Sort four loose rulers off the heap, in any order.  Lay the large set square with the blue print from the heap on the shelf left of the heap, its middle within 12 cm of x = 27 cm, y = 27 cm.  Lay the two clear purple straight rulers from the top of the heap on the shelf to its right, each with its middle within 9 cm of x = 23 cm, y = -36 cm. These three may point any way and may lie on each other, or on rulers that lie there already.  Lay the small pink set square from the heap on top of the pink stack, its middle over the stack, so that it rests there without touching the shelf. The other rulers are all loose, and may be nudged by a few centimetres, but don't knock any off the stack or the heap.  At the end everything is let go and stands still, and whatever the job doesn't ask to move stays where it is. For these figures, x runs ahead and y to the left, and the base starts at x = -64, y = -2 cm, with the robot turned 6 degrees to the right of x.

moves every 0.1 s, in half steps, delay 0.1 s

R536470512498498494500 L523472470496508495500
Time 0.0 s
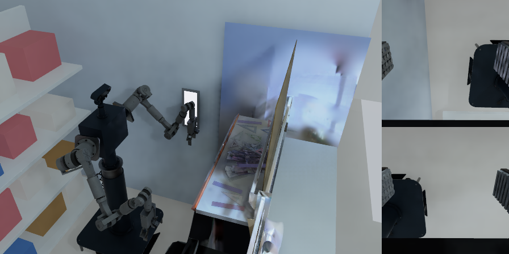C535 R445890546497600501464499407083e400858552 L503888753500600502466502406083e472865768 E500519

R568444522496498489500 L548444439493518492500
R581432529496496484500 L556430426492520490500
R579432528497496486500 L554430428492518490500
R577432529497498486500 L551432430492520490500e550442473
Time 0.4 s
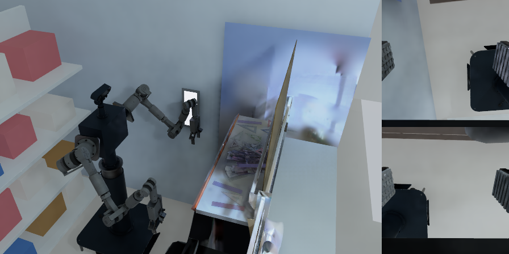C535 R461877552507600498468500405082e410850555 L513876740506600495454498411082e479857762 E500519

R573432530497498486500 L549430431492518490500e547440478
R569432532498496488500 L546430434492516490500
R568432532496496489500 L543430433492518490500
R566432533496498489500 L539432432493516492500
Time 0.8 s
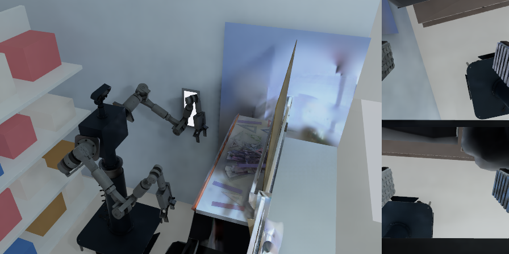C535 R479860560518598495472500404082e422838561 L524860724512598486440496420082e489843755 E500519

R563432532498498488500 L535432434493516492500
R559432533498498488500 L533430434495516491500e531436480
R558434534498498488500 L532432437495514491500e530436482
R554434535498498490500 L531432439495514491500
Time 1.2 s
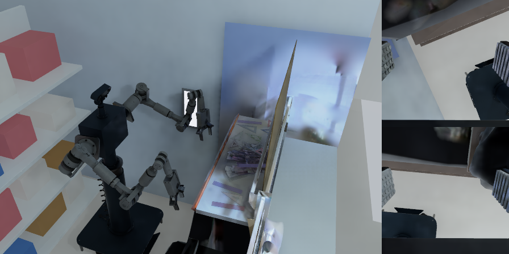C535 R490847567526596494474501403082e429827567 L530848711515597480432496427082e494832749 E500519

R552434536498498490500 L526430437493514492500
R550432537497498491500 L522430438493512494500
R546432536497498491500 L520432439495512493500
R542432538499498492500 L518432440495512493500
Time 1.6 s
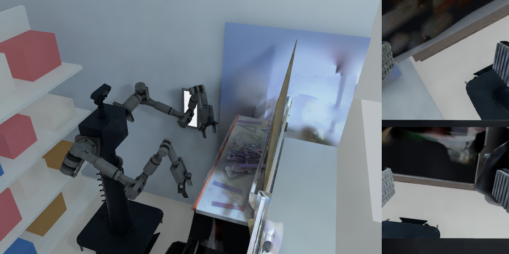C535 R502830576535593492478500403082e435814574 L535832696518595473423496436082e498818743 E500519

R540434538499500492500 L516430441495512493500
R538434539499500492500 L514430441495512493500
R537434542499498492500 L511432443495510493500
R534434541499498492500 L506432442496510495500
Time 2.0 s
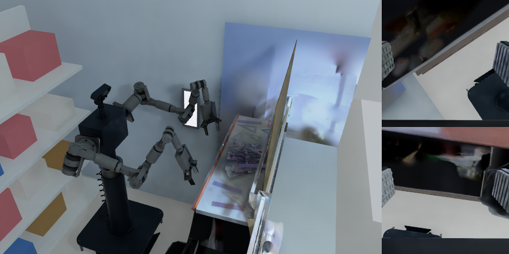C535 R510818584541591492479500402082e437802580 L537819686519593468418497442082e498806737 E500519

R531434542498500494500 L504432443496510495500
R529434543498500494500 L502430444496508495500
R525434544500498494500 L501430444496508495500
R522434543500498494500 L497432446496508495500
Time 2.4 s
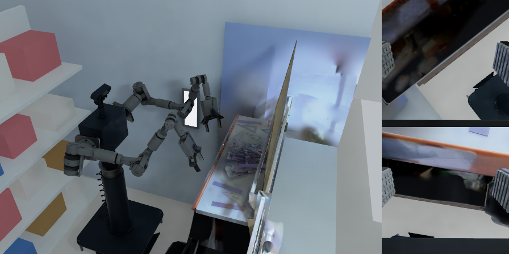C535 R517801595546588491482500402082e438786589 L538803672520591463414498450082e496790731 E500519

R521434544500500494500 L493432447496508495500
R517434545500500496500 L491432448496506495500
R515436546499500496500 L489430448497506497500
R505464526 L493458470
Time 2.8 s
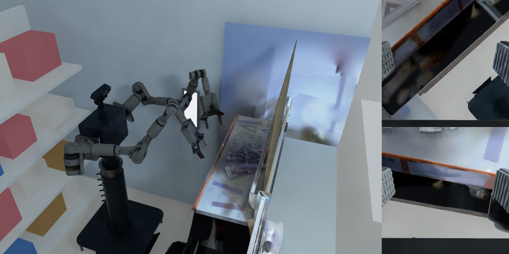C535 R521787604550586490483499401082e436775595 L536790661520589459411499455082e493779727 E500519

R498492507 L500486494
R500506496 L503502503
R500506496
R498506494
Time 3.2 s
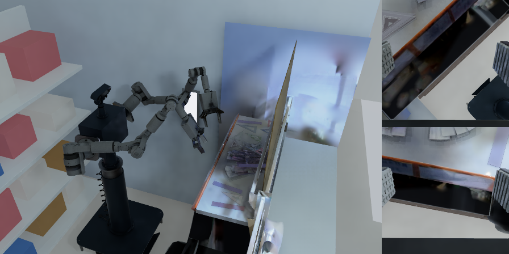C535 R521787605550586490483499401082e436771597 L535789661520589459411499455082e491775725 E500519

R498506494
R501504497
hold
hold
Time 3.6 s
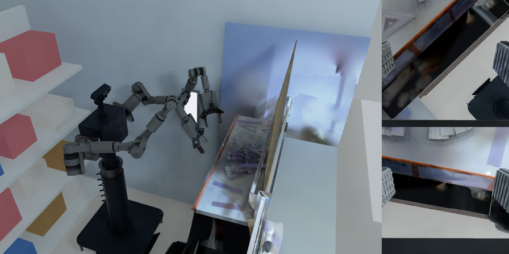C535 R521787605550586490482499402082e436771597 L535789661520589459411499455082e492775725 E500519

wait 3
B505500500
B510500500
B515500500
B518500501
B518500501
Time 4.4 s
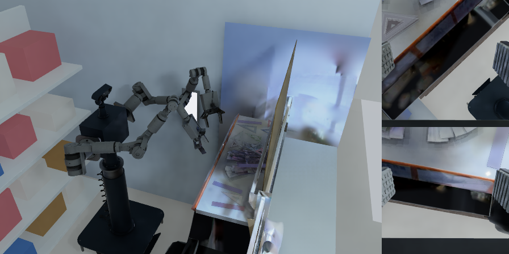C535 R524787603550586490482499402082e439771596 L539789659520589459411499455082e495775724 E500519

B518500501
B518500501
B518500501
B518500500
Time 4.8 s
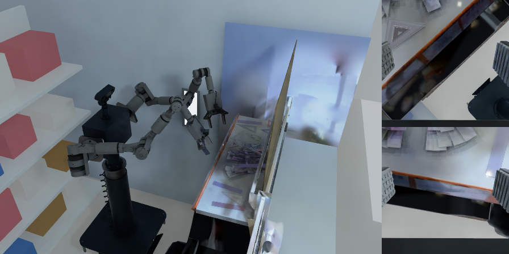C535 R528787602550586490482499402082e443771594 L543789658520589459411499455082e499775723 E500519

B518500500
B518500501
B518500501
B518500501
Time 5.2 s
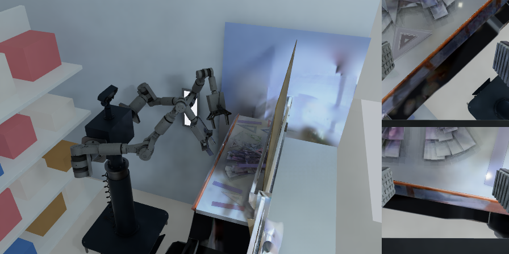C535 R533787600550586490482499402082e448771593 L547789656520589459411499455082e503775721 E500519

B518500501
B518500501
B518500501
B518500501
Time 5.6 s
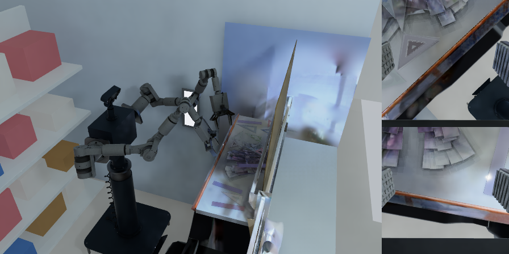C535 R538787599550586490483499402082e453771591 L553789655520589459411499455082e508775719 E500519

B518500501
B518500501
B518500501
B518500501
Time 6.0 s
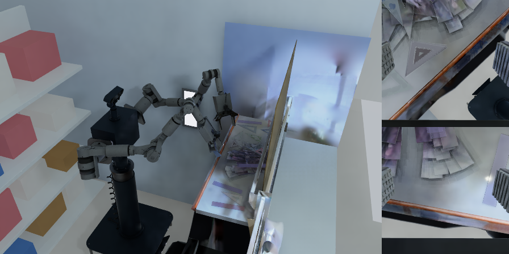C535 R543787597550586490483499402082e458771589 L557789653520589459411499455082e513775718 E500519

B518500501
B518500501
B518500501
B518500501
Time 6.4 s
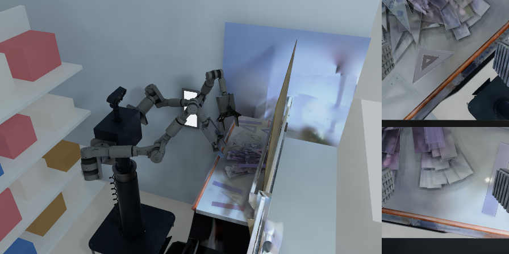C535 R547787596550586490483499401082e462771588 L561789652520589459411499455082e517775717 E500519

B518500501
B518500501
B518500501
B518501501
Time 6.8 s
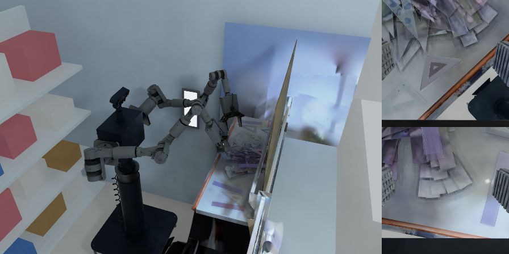C535 R552787595550586491483499401082e467771586 L566789651520589459411499454082e521775715 E500519

B518501501
B518501501
B518501501
B518500501
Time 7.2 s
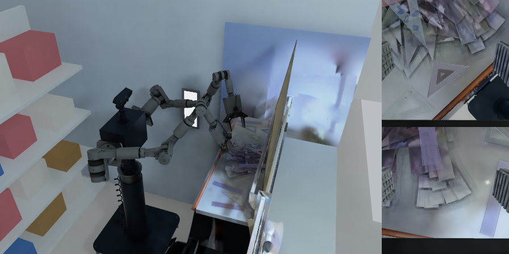C535 R557787593550586491483499401082e471771585 L571789649520589460411499454082e526775714 E500519

B518500501
B518500501
B518501501
B518501501
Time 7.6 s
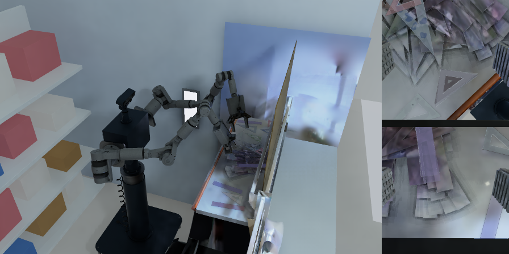C535 R562787592550586491483499401082e477771583 L576789648520589460411499454082e531775712 E500519

B518501501
B518501501
B518500501
B518500501
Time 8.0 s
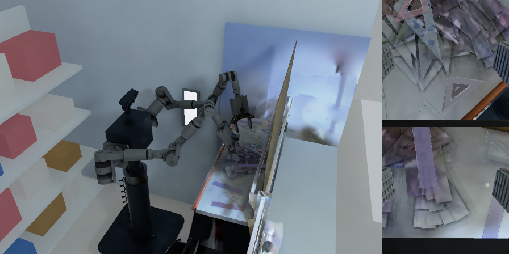C535 R566787590550586491484499401082e481771582 L580789647520589460411499454082e535775711 E500519

B518501501
B518501501
B518501501
B518501501
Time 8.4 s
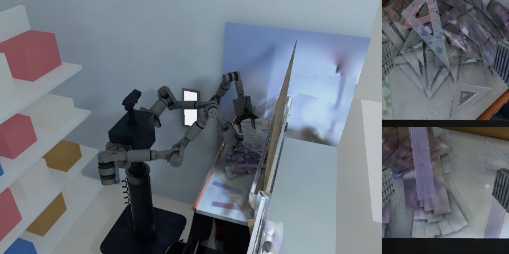C535 R571787589550586491484499401082e486771580 L584789645520589460411499454082e539775709 E500519

B518500501
B518500501
B514500500
B509501500
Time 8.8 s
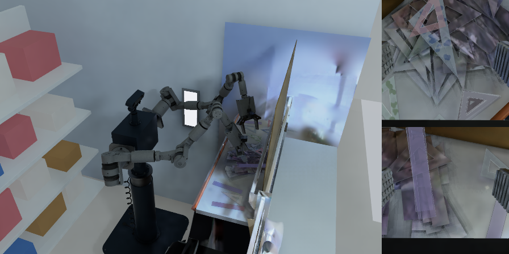C535 R576787588550586491484499401082e490771579 L589789644521589460411499454082e543775708 E500519

hold
hold
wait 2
L514524478494506500500e504526499
L545578435478516499500e512580498
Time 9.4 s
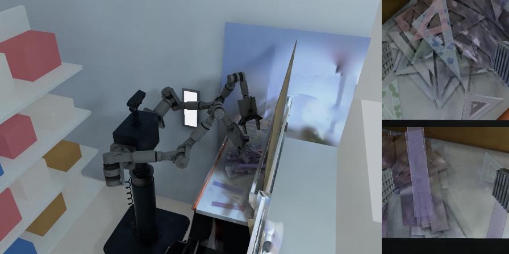C535 R576787587550586491484499401082e491771578 L591790642520588458411499455082e545779708 E500519

L567622415468520501500e515622501
L555610440475514500500e510604503
L522554479490506501500e503550501
L503514497
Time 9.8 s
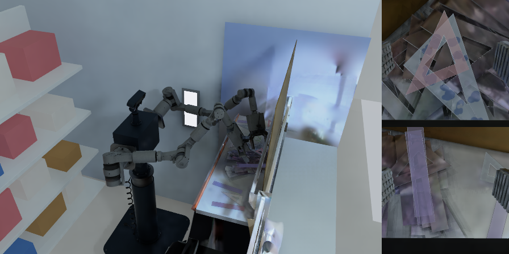C535 R576787587550586491484499401082e491771578 L602810630515580442407493465082e547794708 E500519

hold
hold
hold
L502498499501500502472
L501498497501500502472
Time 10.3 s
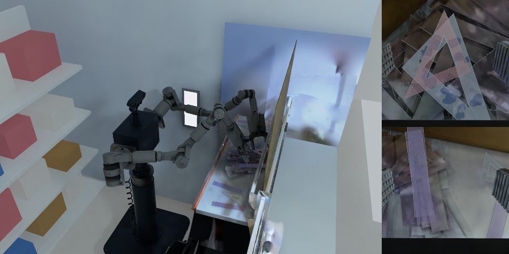C535 R576787587550586491484499401082e491771578 L602810630515580442407492465077e547794708 E500519

L501498497501502502478
hold
L499502498501500502507
L499504498
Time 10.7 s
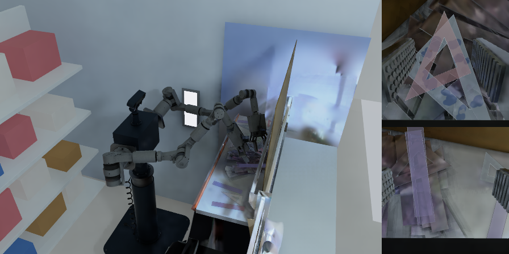C535 R576787587550586491484499401082e491771578 L602810629514581442406492466052e547793707 E500519

L500504500
L500504500
L502504499
L502504499
L500506500
L500506500
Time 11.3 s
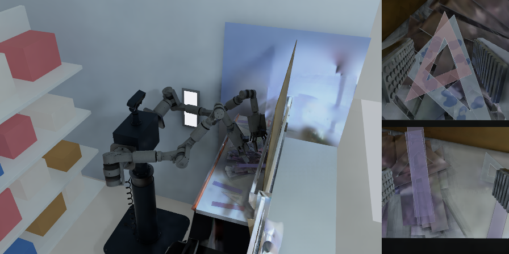C535 R576787587550586491484499401082e491771578 L602810629514581442406492466052e547793707 E500519

L500506500
hold
L500504500
L499504498
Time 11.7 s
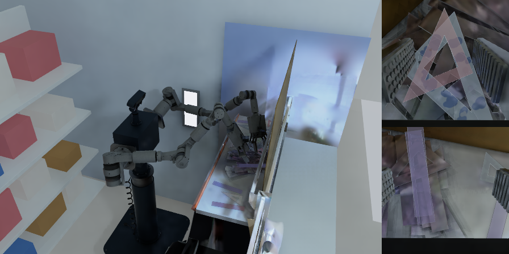C535 R576787587550586491484499401082e491771578 L602811629514581442406492466052e547794707 E500519

L499506498
L500506500
L500506500
hold
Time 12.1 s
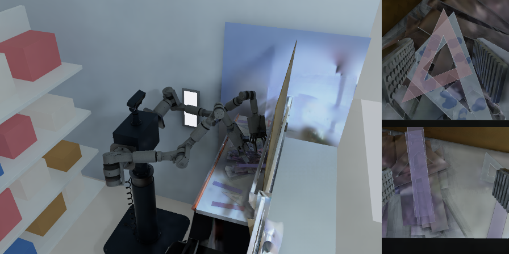C535 R576787587550586491484499401082e491771578 L602812629514580442406492466052e547795707 E500519

hold
hold
hold
L503498501500500500495
L503496503502500499495
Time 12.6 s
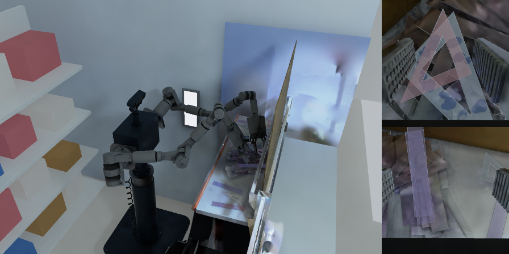C535 R576787587550586491484499401082e491771578 L602812629514580442406492466050e547795707 E500519

L501496504500500500495
L501498502500500500491
L500500500500500500491
L500500500500500500491
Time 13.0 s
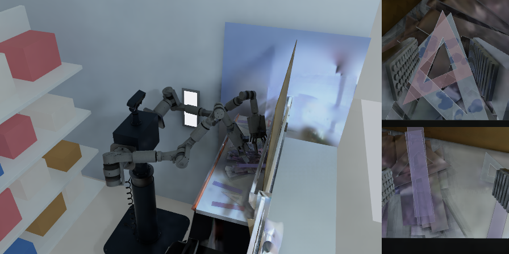C535 R576787587550586491484499401082e491771578 L602811629514580442406492466042e547794707 E500519

L500500500500500500491
L500500500500500500495
L500500500500500500495
L500488500500500500495
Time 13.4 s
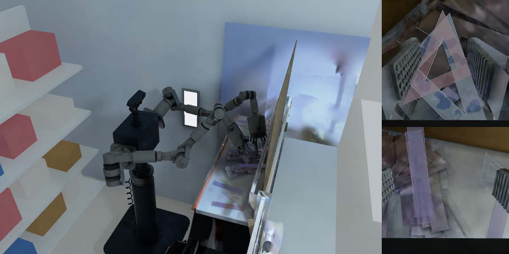C535 R576787587550586491484499401082e491771578 L602811629513581442406491466042e547793707 E500519

L500476500500500500506
L481450507
L460428514
L475452507
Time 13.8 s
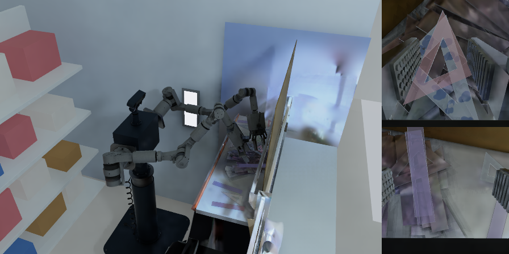C535 R576787587550586491484499401082e491771578 L597802631514581443406492466042e547790707 E500519

L494484500
hold
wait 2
L492502501500504500500e501504502
L469502509499514498500e504516505
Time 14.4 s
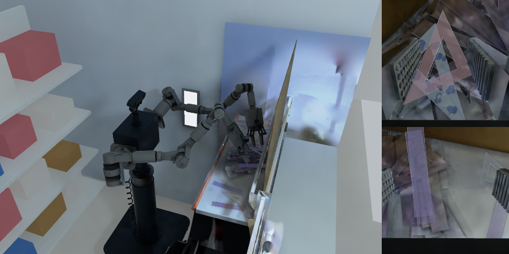C535 R576787587550586491484499401082e491771578 L596801631513581442406492467042e547790707 E500519

L440506521501528497500e508532510
L419512535501538496500e510544516
L410518551501544491500e509556520
L409526566502548487500e507560521
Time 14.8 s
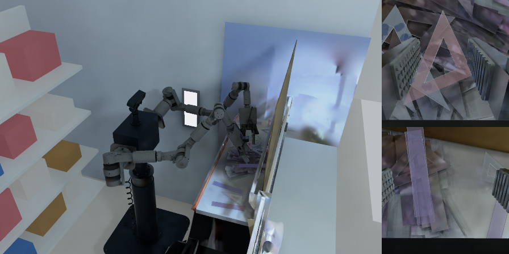C535 R576787587550586491484499401082e491771578 L580803638501581441400496493042e548797710 E500519

L415532572503546484500e505558521
L430534572505540483500e505550521
L449530560505532485500e502538518
L471520538503518490500e501524510
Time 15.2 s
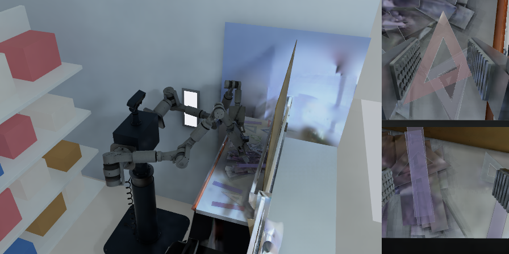C535 R576787587550586491484499401082e491771578 L564810654493584446403508525042e549807714 E500519

L490508514501506497500e499510504
hold
hold
hold
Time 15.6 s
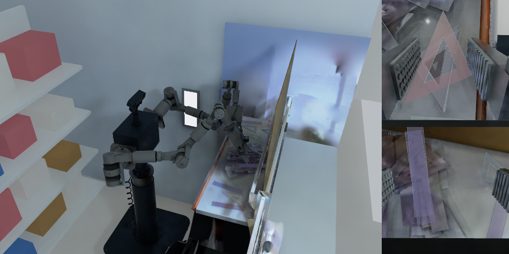C535 R576787587550586491484499401082e491771578 L563810655492584446404508526042e549809715 E500519

hold
L500506500
L501514502497502499500
L501516502
L500514500
L500506500500500500514
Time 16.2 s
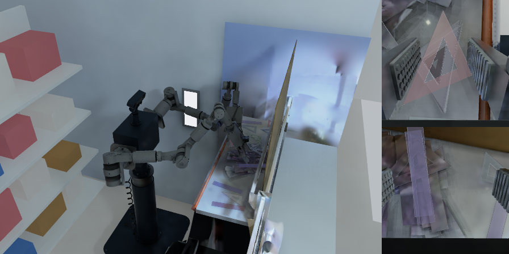C535 R576787587550586491484499401082e491771578 L563813655492583445404509527042e549811715 E500519

L500502500500500500513
L500496500500500500518
L500492500500500500510
L500476500500500500519
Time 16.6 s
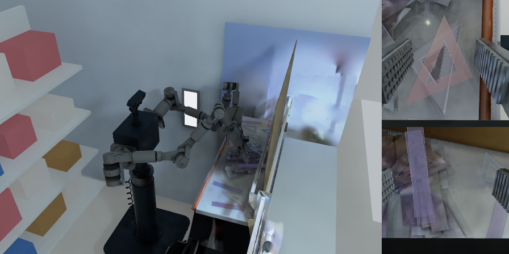C535 R576787587550586491484499401082e491771578 L563812655492583445404509527060e549809715 E500519

L500462500500500500515
L500458500500500500518
L500460500500500500511
L500476500500498500507
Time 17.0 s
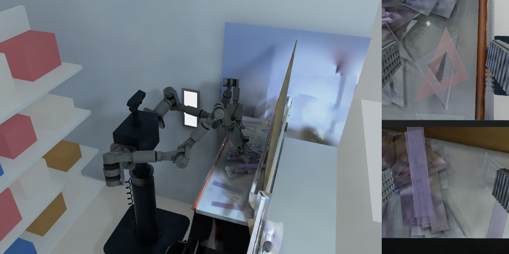C535 R576787587550586491484499401082e491771578 L563804655492583445404509527077e550805714 E500519

L500492500
hold
hold
L503500497501496504500e499496498
L513500483506482511500e497486491
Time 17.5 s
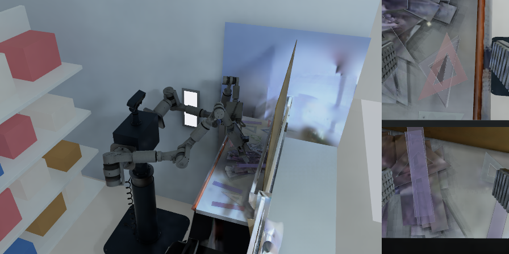C535 R576787587550586491484499401082e491771578 L563804655492583445404508526078e550802713 E500519

L525504468511466519500e494476483
L536508458515452524500e489466474
L545514454519438525500e485460469
L552518456521430524500e482454466
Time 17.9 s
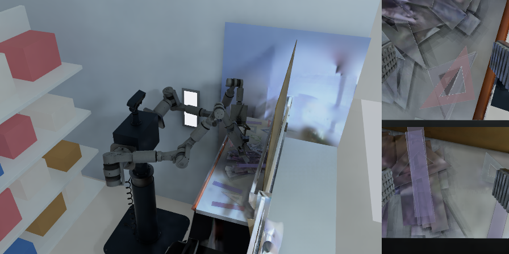C535 R577787588550586491484499401082e491771578 L573806646497589454402487482078e547795708 E500519

L558522467522428520500e479452465
L558524479522428514500e478452468
L554522491522432509500e477454470
L549518502518442504500e479458476
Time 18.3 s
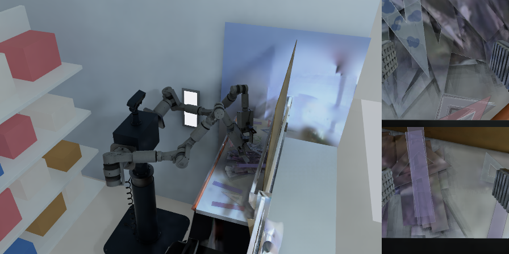C535 R577787588550586491484499401082e491771579 L585812642508595469427485434078e543787703 E500519

L538510506513456500500e483470483
L522506507508474499500e490482489
L508500504503490501500e496492495
hold
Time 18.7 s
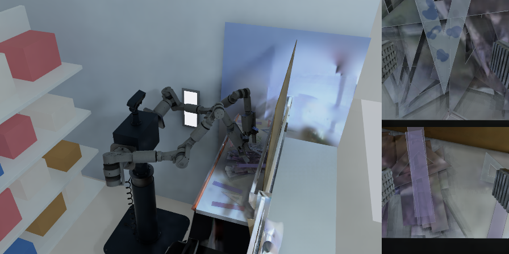C535 R577787588550586491484499401082e491771578 L590813643513596476439489422078e541783700 E500519

hold
hold
hold
L499502498499500498495
L499502498499500498495
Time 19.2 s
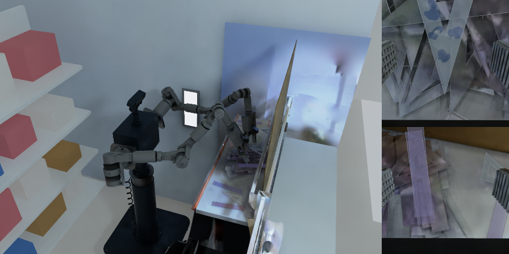C535 R577787588550586491484499401082e491771578 L590812643513596475439488422076e541783700 E500519

L499504496500500500495
L501504497498500501491
L501504497498500501491
L500506500500500500491
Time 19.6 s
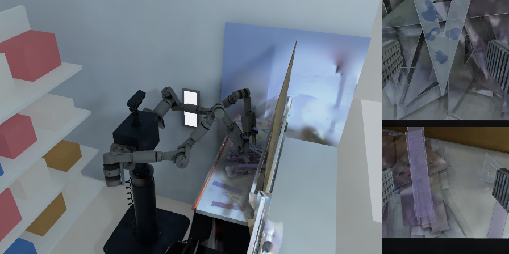C535 R577787588550586491484499401082e491771578 L590813642513596475439488422063e541784700 E500519

L500506500500500500491
L500506500500500500491
L500504500500500500491
L499504498500500500491
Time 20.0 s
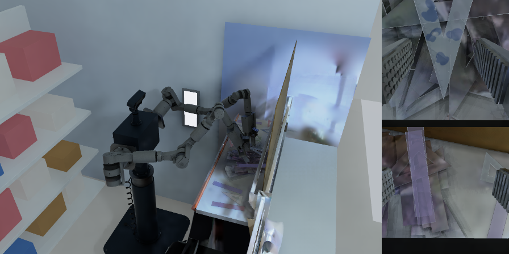C535 R577787588550586491484499401082e491771578 L590814642513596475439488422051e541784700 E500519

L499504498500500500493
L500504500500500500495
L500506500
L499506498
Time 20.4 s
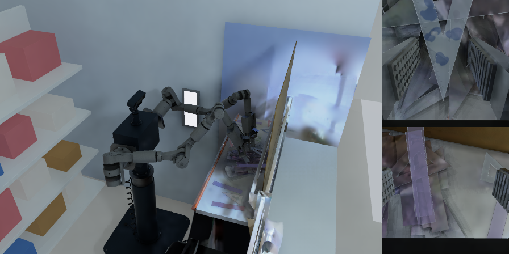C535 R577787588550586491484499401082e491771578 L590815642513596475439488422044e541785700 E500519

L499506498
L500504500
hold
hold
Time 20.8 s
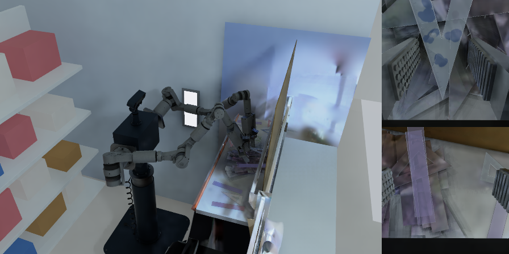C535 R577787588550586491484499401082e491771578 L590815642513596475438488422044e542786700 E500519

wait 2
L501498502500500500495
L501496504500500500495
L501496502500500500495
L500500500500500500491
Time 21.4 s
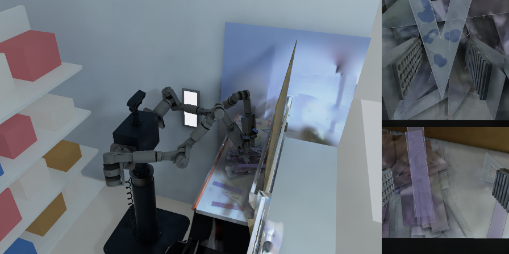C535 R577787588550586491484499401082e491771578 L590815642513596475438488422039e542786700 E500519

L500500500500500500491
L500498500500500500491
L500500500500500500491
L500500500500500500495
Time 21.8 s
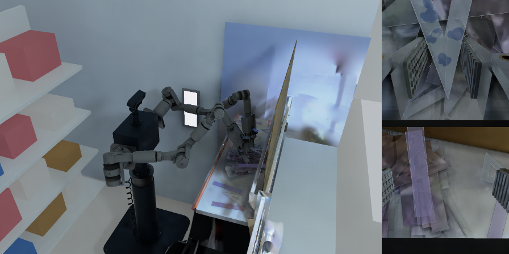C535 R577787588550586491484499401082e491771578 L589815642513596474439487422031e541785700 E500519

L500500500500500500495
L500488500500500500495
L500476500500500500506
L491450503
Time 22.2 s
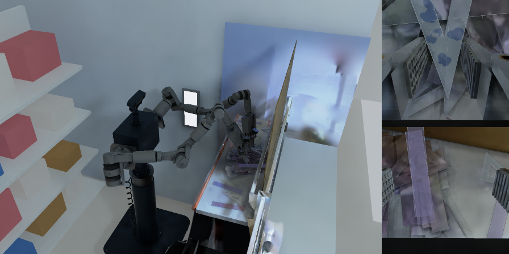C535 R577787588550586491484499401082e491771578 L589812643512596476439488422031e541782700 E500519

L480428505
L488452502
L496484499
hold
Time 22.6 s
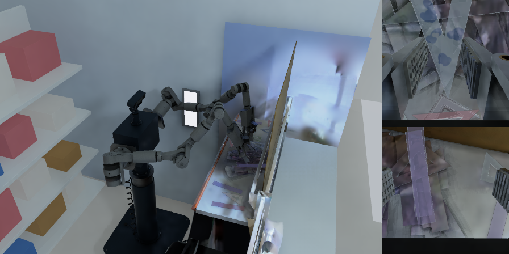C535 R577787588550586491484499401082e491771578 L587804643513596475439488422031e541777701 E500519

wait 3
L511506526502502499500e510512511
L533524592508502499500e536538540
L553546666513500502500e558566575
L554558712518498504500e562580597
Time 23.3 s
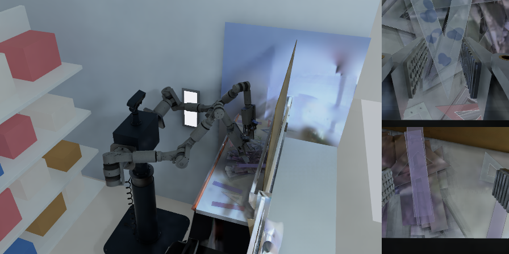C535 R576787587550586491484499401082e491771578 L594810667512598483437494422031e547785710 E500519

L539556705518498504500e551574594
L520538639511498502500e530552568
L506518557e513524529
L501504510
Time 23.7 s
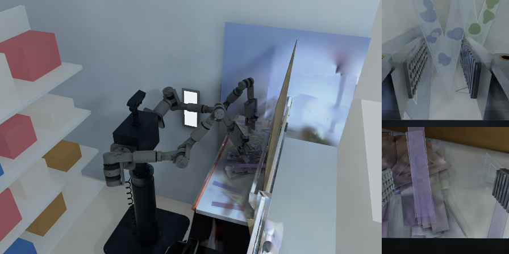C535 R577787588550586491484499401082e492771579 L598817693511599490439498421031e553794721 E500519

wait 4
L500504500
L500510500
L500512500
L500510500
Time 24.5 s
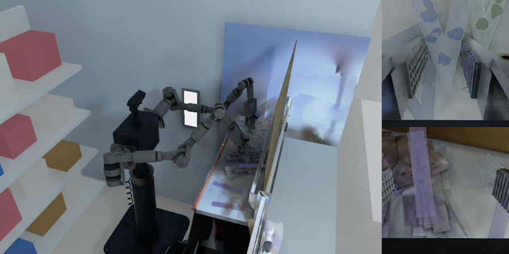C535 R577787588550586491484499401082e492771579 L598818692511599490439499421031e553795722 E500519

L500504500502500499514
L500500500502500499513
L500496500500500500518
L500492500500500500510
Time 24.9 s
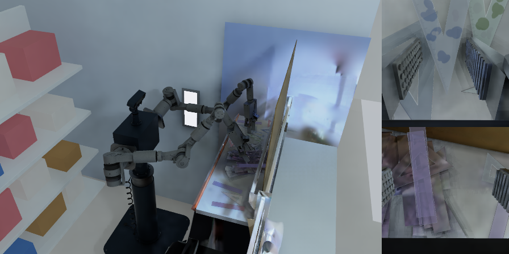C535 R577787588550586491484499401082e492771579 L598819692511599490439499421043e553795722 E500519

L500478500500500500519
L500462500500500500515
L483446506499500498529
L467436509499500498522
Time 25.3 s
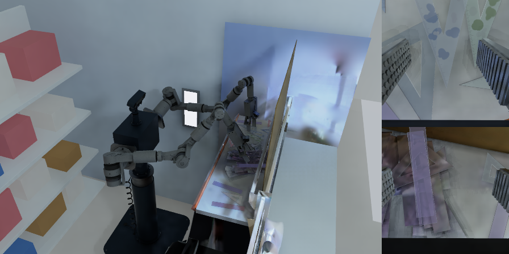C535 R577787588550586491484499401082e492771579 L596812693511599491439500421065e553790721 E500519

L463434511500500500515
L462434511500500500505
L479460505
L496488499
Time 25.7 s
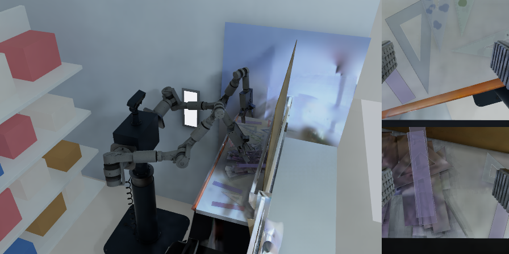C535 R577787588550586491484499401082e492771579 L590799695512599491438500421079e552783720 E500519

hold
hold
R514520510501494502500e501504502
R548566534501480504500e501514510
R565604553500472506500e504522518
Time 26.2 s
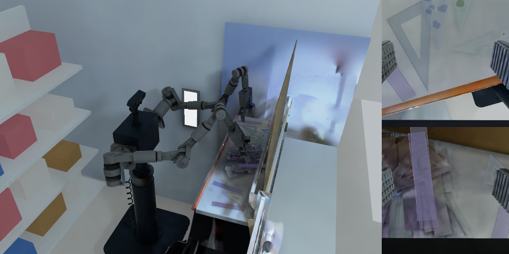C535 R584796592550587496493499400082e492773580 L590800695512599491438500421079e552782720 E500519

R546594547501478508500e502518516
R514544523501490504500e501508508
R502508506
hold
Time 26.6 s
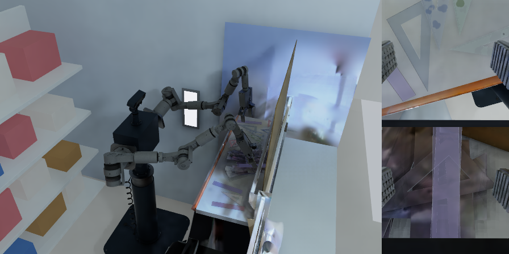C535 R588804597548588500500500400082e492776581 L590800695512599491439500421079e552782720 E500519

hold
hold
hold
R499502498500504500461
R499504496498506501461
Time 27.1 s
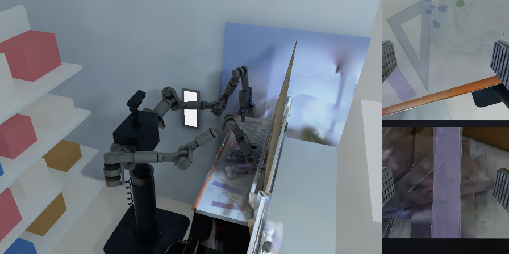C535 R588805597548588499499500400064e492775582 L590800695512599491439500421079e552782720 E500519

R499504496498506501469
R499504498501508502490
R499504498500504500508
R500504500500502500505
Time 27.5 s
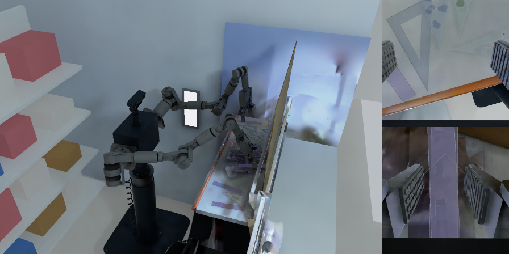C535 R588805596548588497496499400041e492775582 L590800695512599491439500421079e552782720 E500519

R500506500
R498506501
R500504500
R500504500
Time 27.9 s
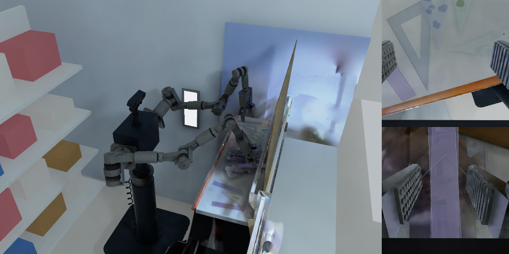C535 R588806597547588497496499400041e492776582 L590800695512599491439500421079e552782720 E500519

R500504500
R499506498
R499506498
R500506500
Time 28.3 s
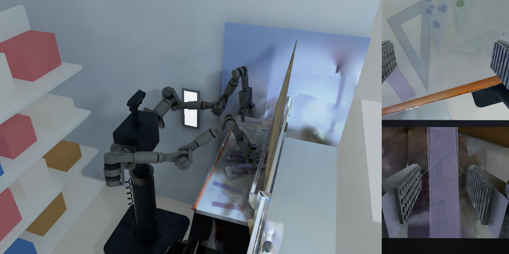C535 R588807596547588497495499400041e493777582 L590800695512599491439500421079e552782720 E500519

R500506500
R500504500
R500504500
R500504500
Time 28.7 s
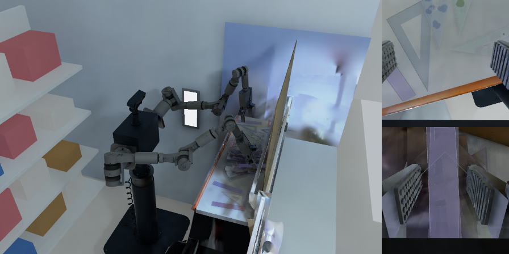C535 R588808596548588497496499400041e493778582 L590800695512599491439500421079e552782720 E500519

R500506500
R500500500
R500500500
hold
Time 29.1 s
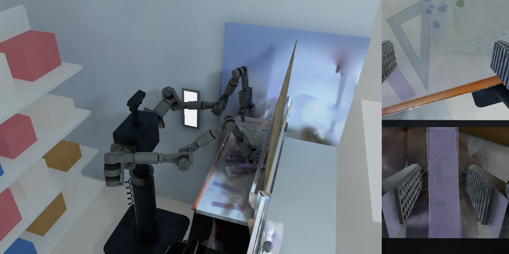C535 R588808596548588497495499400041e493779582 L590800695512599491439500421079e552782720 E500519

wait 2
R498498501500500500495
R498496501500500500495
R498498501500500500495
R500500500500500500491
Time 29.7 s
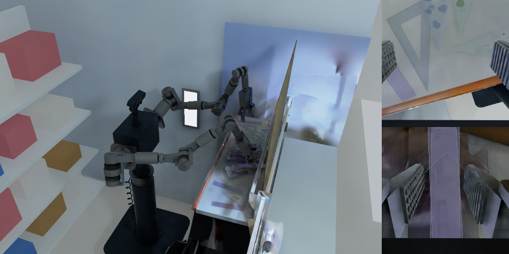C535 R588807597548588497495499400036e493778582 L590800695512599491439500421079e552782720 E500519

R500500500500500500495
R500498500500500500491
R500500500500500500491
R500500500500500500495
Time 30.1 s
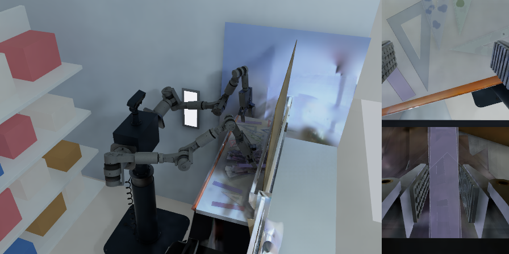C535 R588807597548588497495499400027e493778582 L590800695512599491439500421079e552782720 E500519

R500500500500500500491
R500500500500500500495
R500500500500500500495
R500488500500500500495
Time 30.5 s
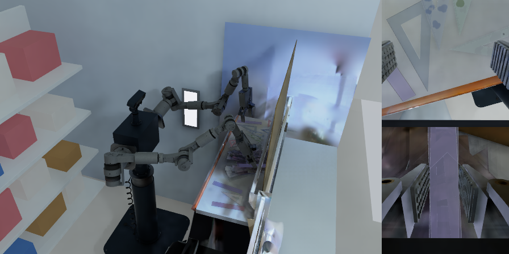C535 R588807597548588497495499400027e492777582 L590800695512599491439500421079e552782720 E500519

R500476500500500500506
R479450507
R463428515
R478452510
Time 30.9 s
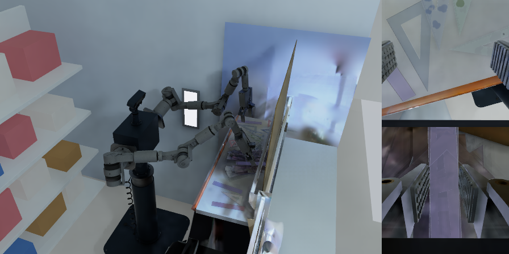C535 R583798598547588497496499400027e492773583 L590800695512599491439500421079e552782720 E500519

R494484502
hold
hold
hold
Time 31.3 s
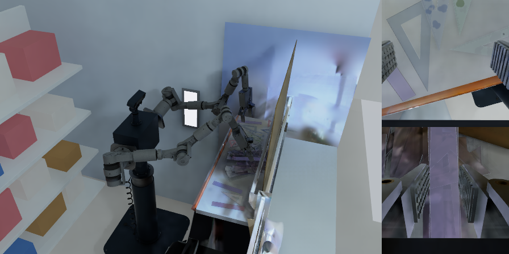C535 R583797598547588497495499400027e492773581 L590800695512599491439500421079e552782720 E500519

R501502485500504500500e503506490
R498510446504518499500e510526467
R488524398506532500500e517552439
R476540364504542501500e515568416
R462552354500546500500e511578403
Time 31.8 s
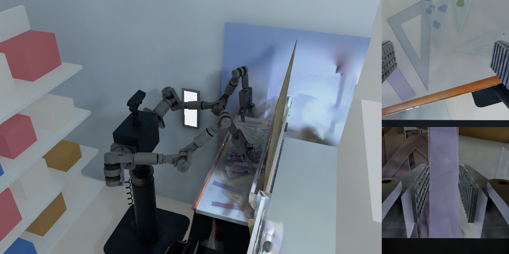C535 R580801580546588491474503403027e493780572 L590800695512599491439500421079e552782720 E500519

R447560360496544501500e502582402
R441562379494538502500e494576409
R447554408494530502500e489562427
R463536443496518501500e490540455
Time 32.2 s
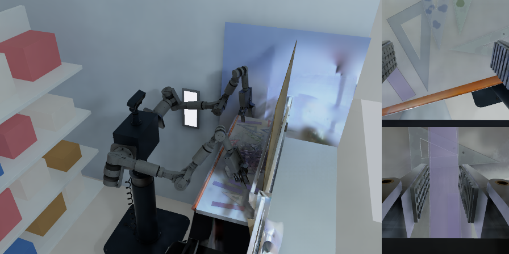C535 R568814555540588475447500415027e493794555 L590800695512599491439500421079e552782720 E500519

R486514477498506501500e495516480
R498502494
hold
hold
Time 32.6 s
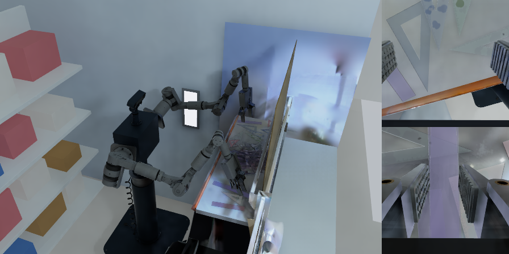C535 R566815553539589474446499416027e493797552 L590800695512599491439500421079e552782719 E500519

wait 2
R500506500
R501512502499500498500
R501510502
R498510501
R498504501500500500514
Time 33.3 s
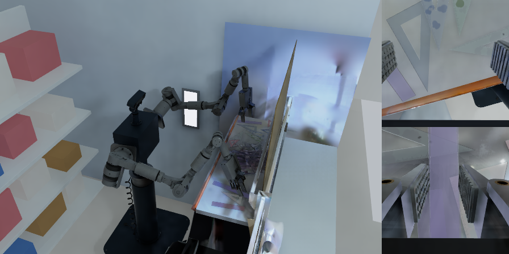C535 R567817553540588474446500416028e492799551 L590800695512599491439500421079e552782719 E500519

R500502500500500500513
R500496500500500500517
R500492500500500500509
R499476498500500500519
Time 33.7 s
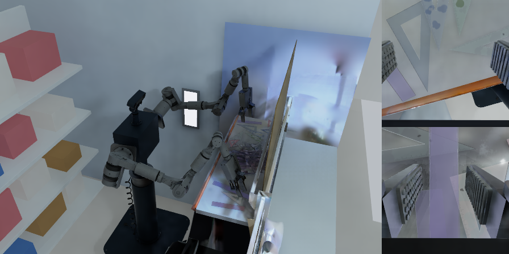C535 R567817553540588474446500416043e493798552 L590800695512599491439500421079e552782719 E500519

R500462500500500500515
R483446506500500500533
R466438512500500500525
R462432513499498498518
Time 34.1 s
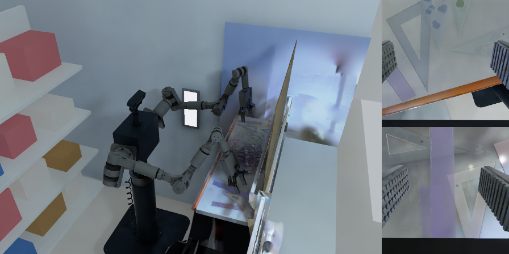C535 R563807554539588474445499416076e493792552 L590800695512599491439500421079e552782719 E500519

R462432513499498498505
R479460507
R497488503
hold
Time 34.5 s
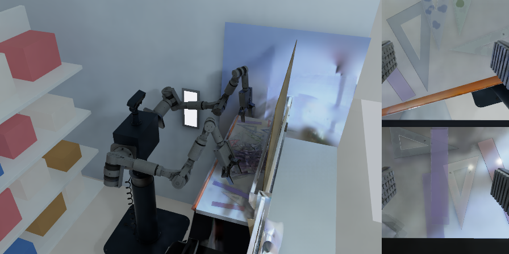C535 R558798556540588474446500416080e493785553 L590800695512599491439500421079e552782719 E500519

hold
hold
hold
hold
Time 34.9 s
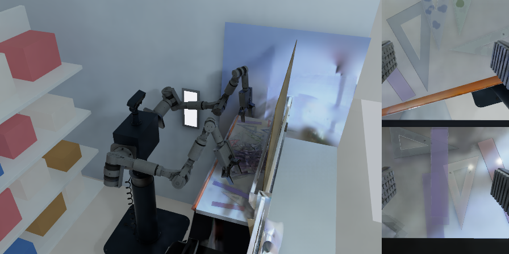C535 R558798556540588474446500416080e493785553 L590800695512599491439500421079e552782719 E500519

hold
hold
hold
hold
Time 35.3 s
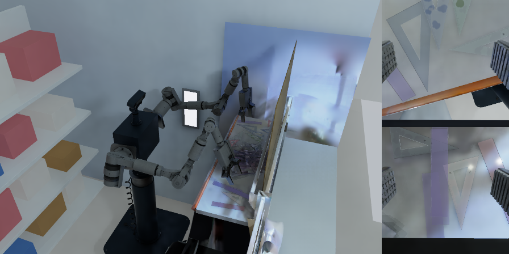C535 R558798556540588474446500416080e493785553 L590800695512599491439500421079e552782719 E500519

hold
hold
hold
hold
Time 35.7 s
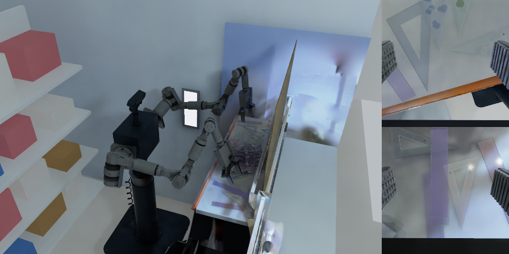C535 R558798556540588474446500416080e493785553 L590800695512599491439500421079e552782719 E500519

done
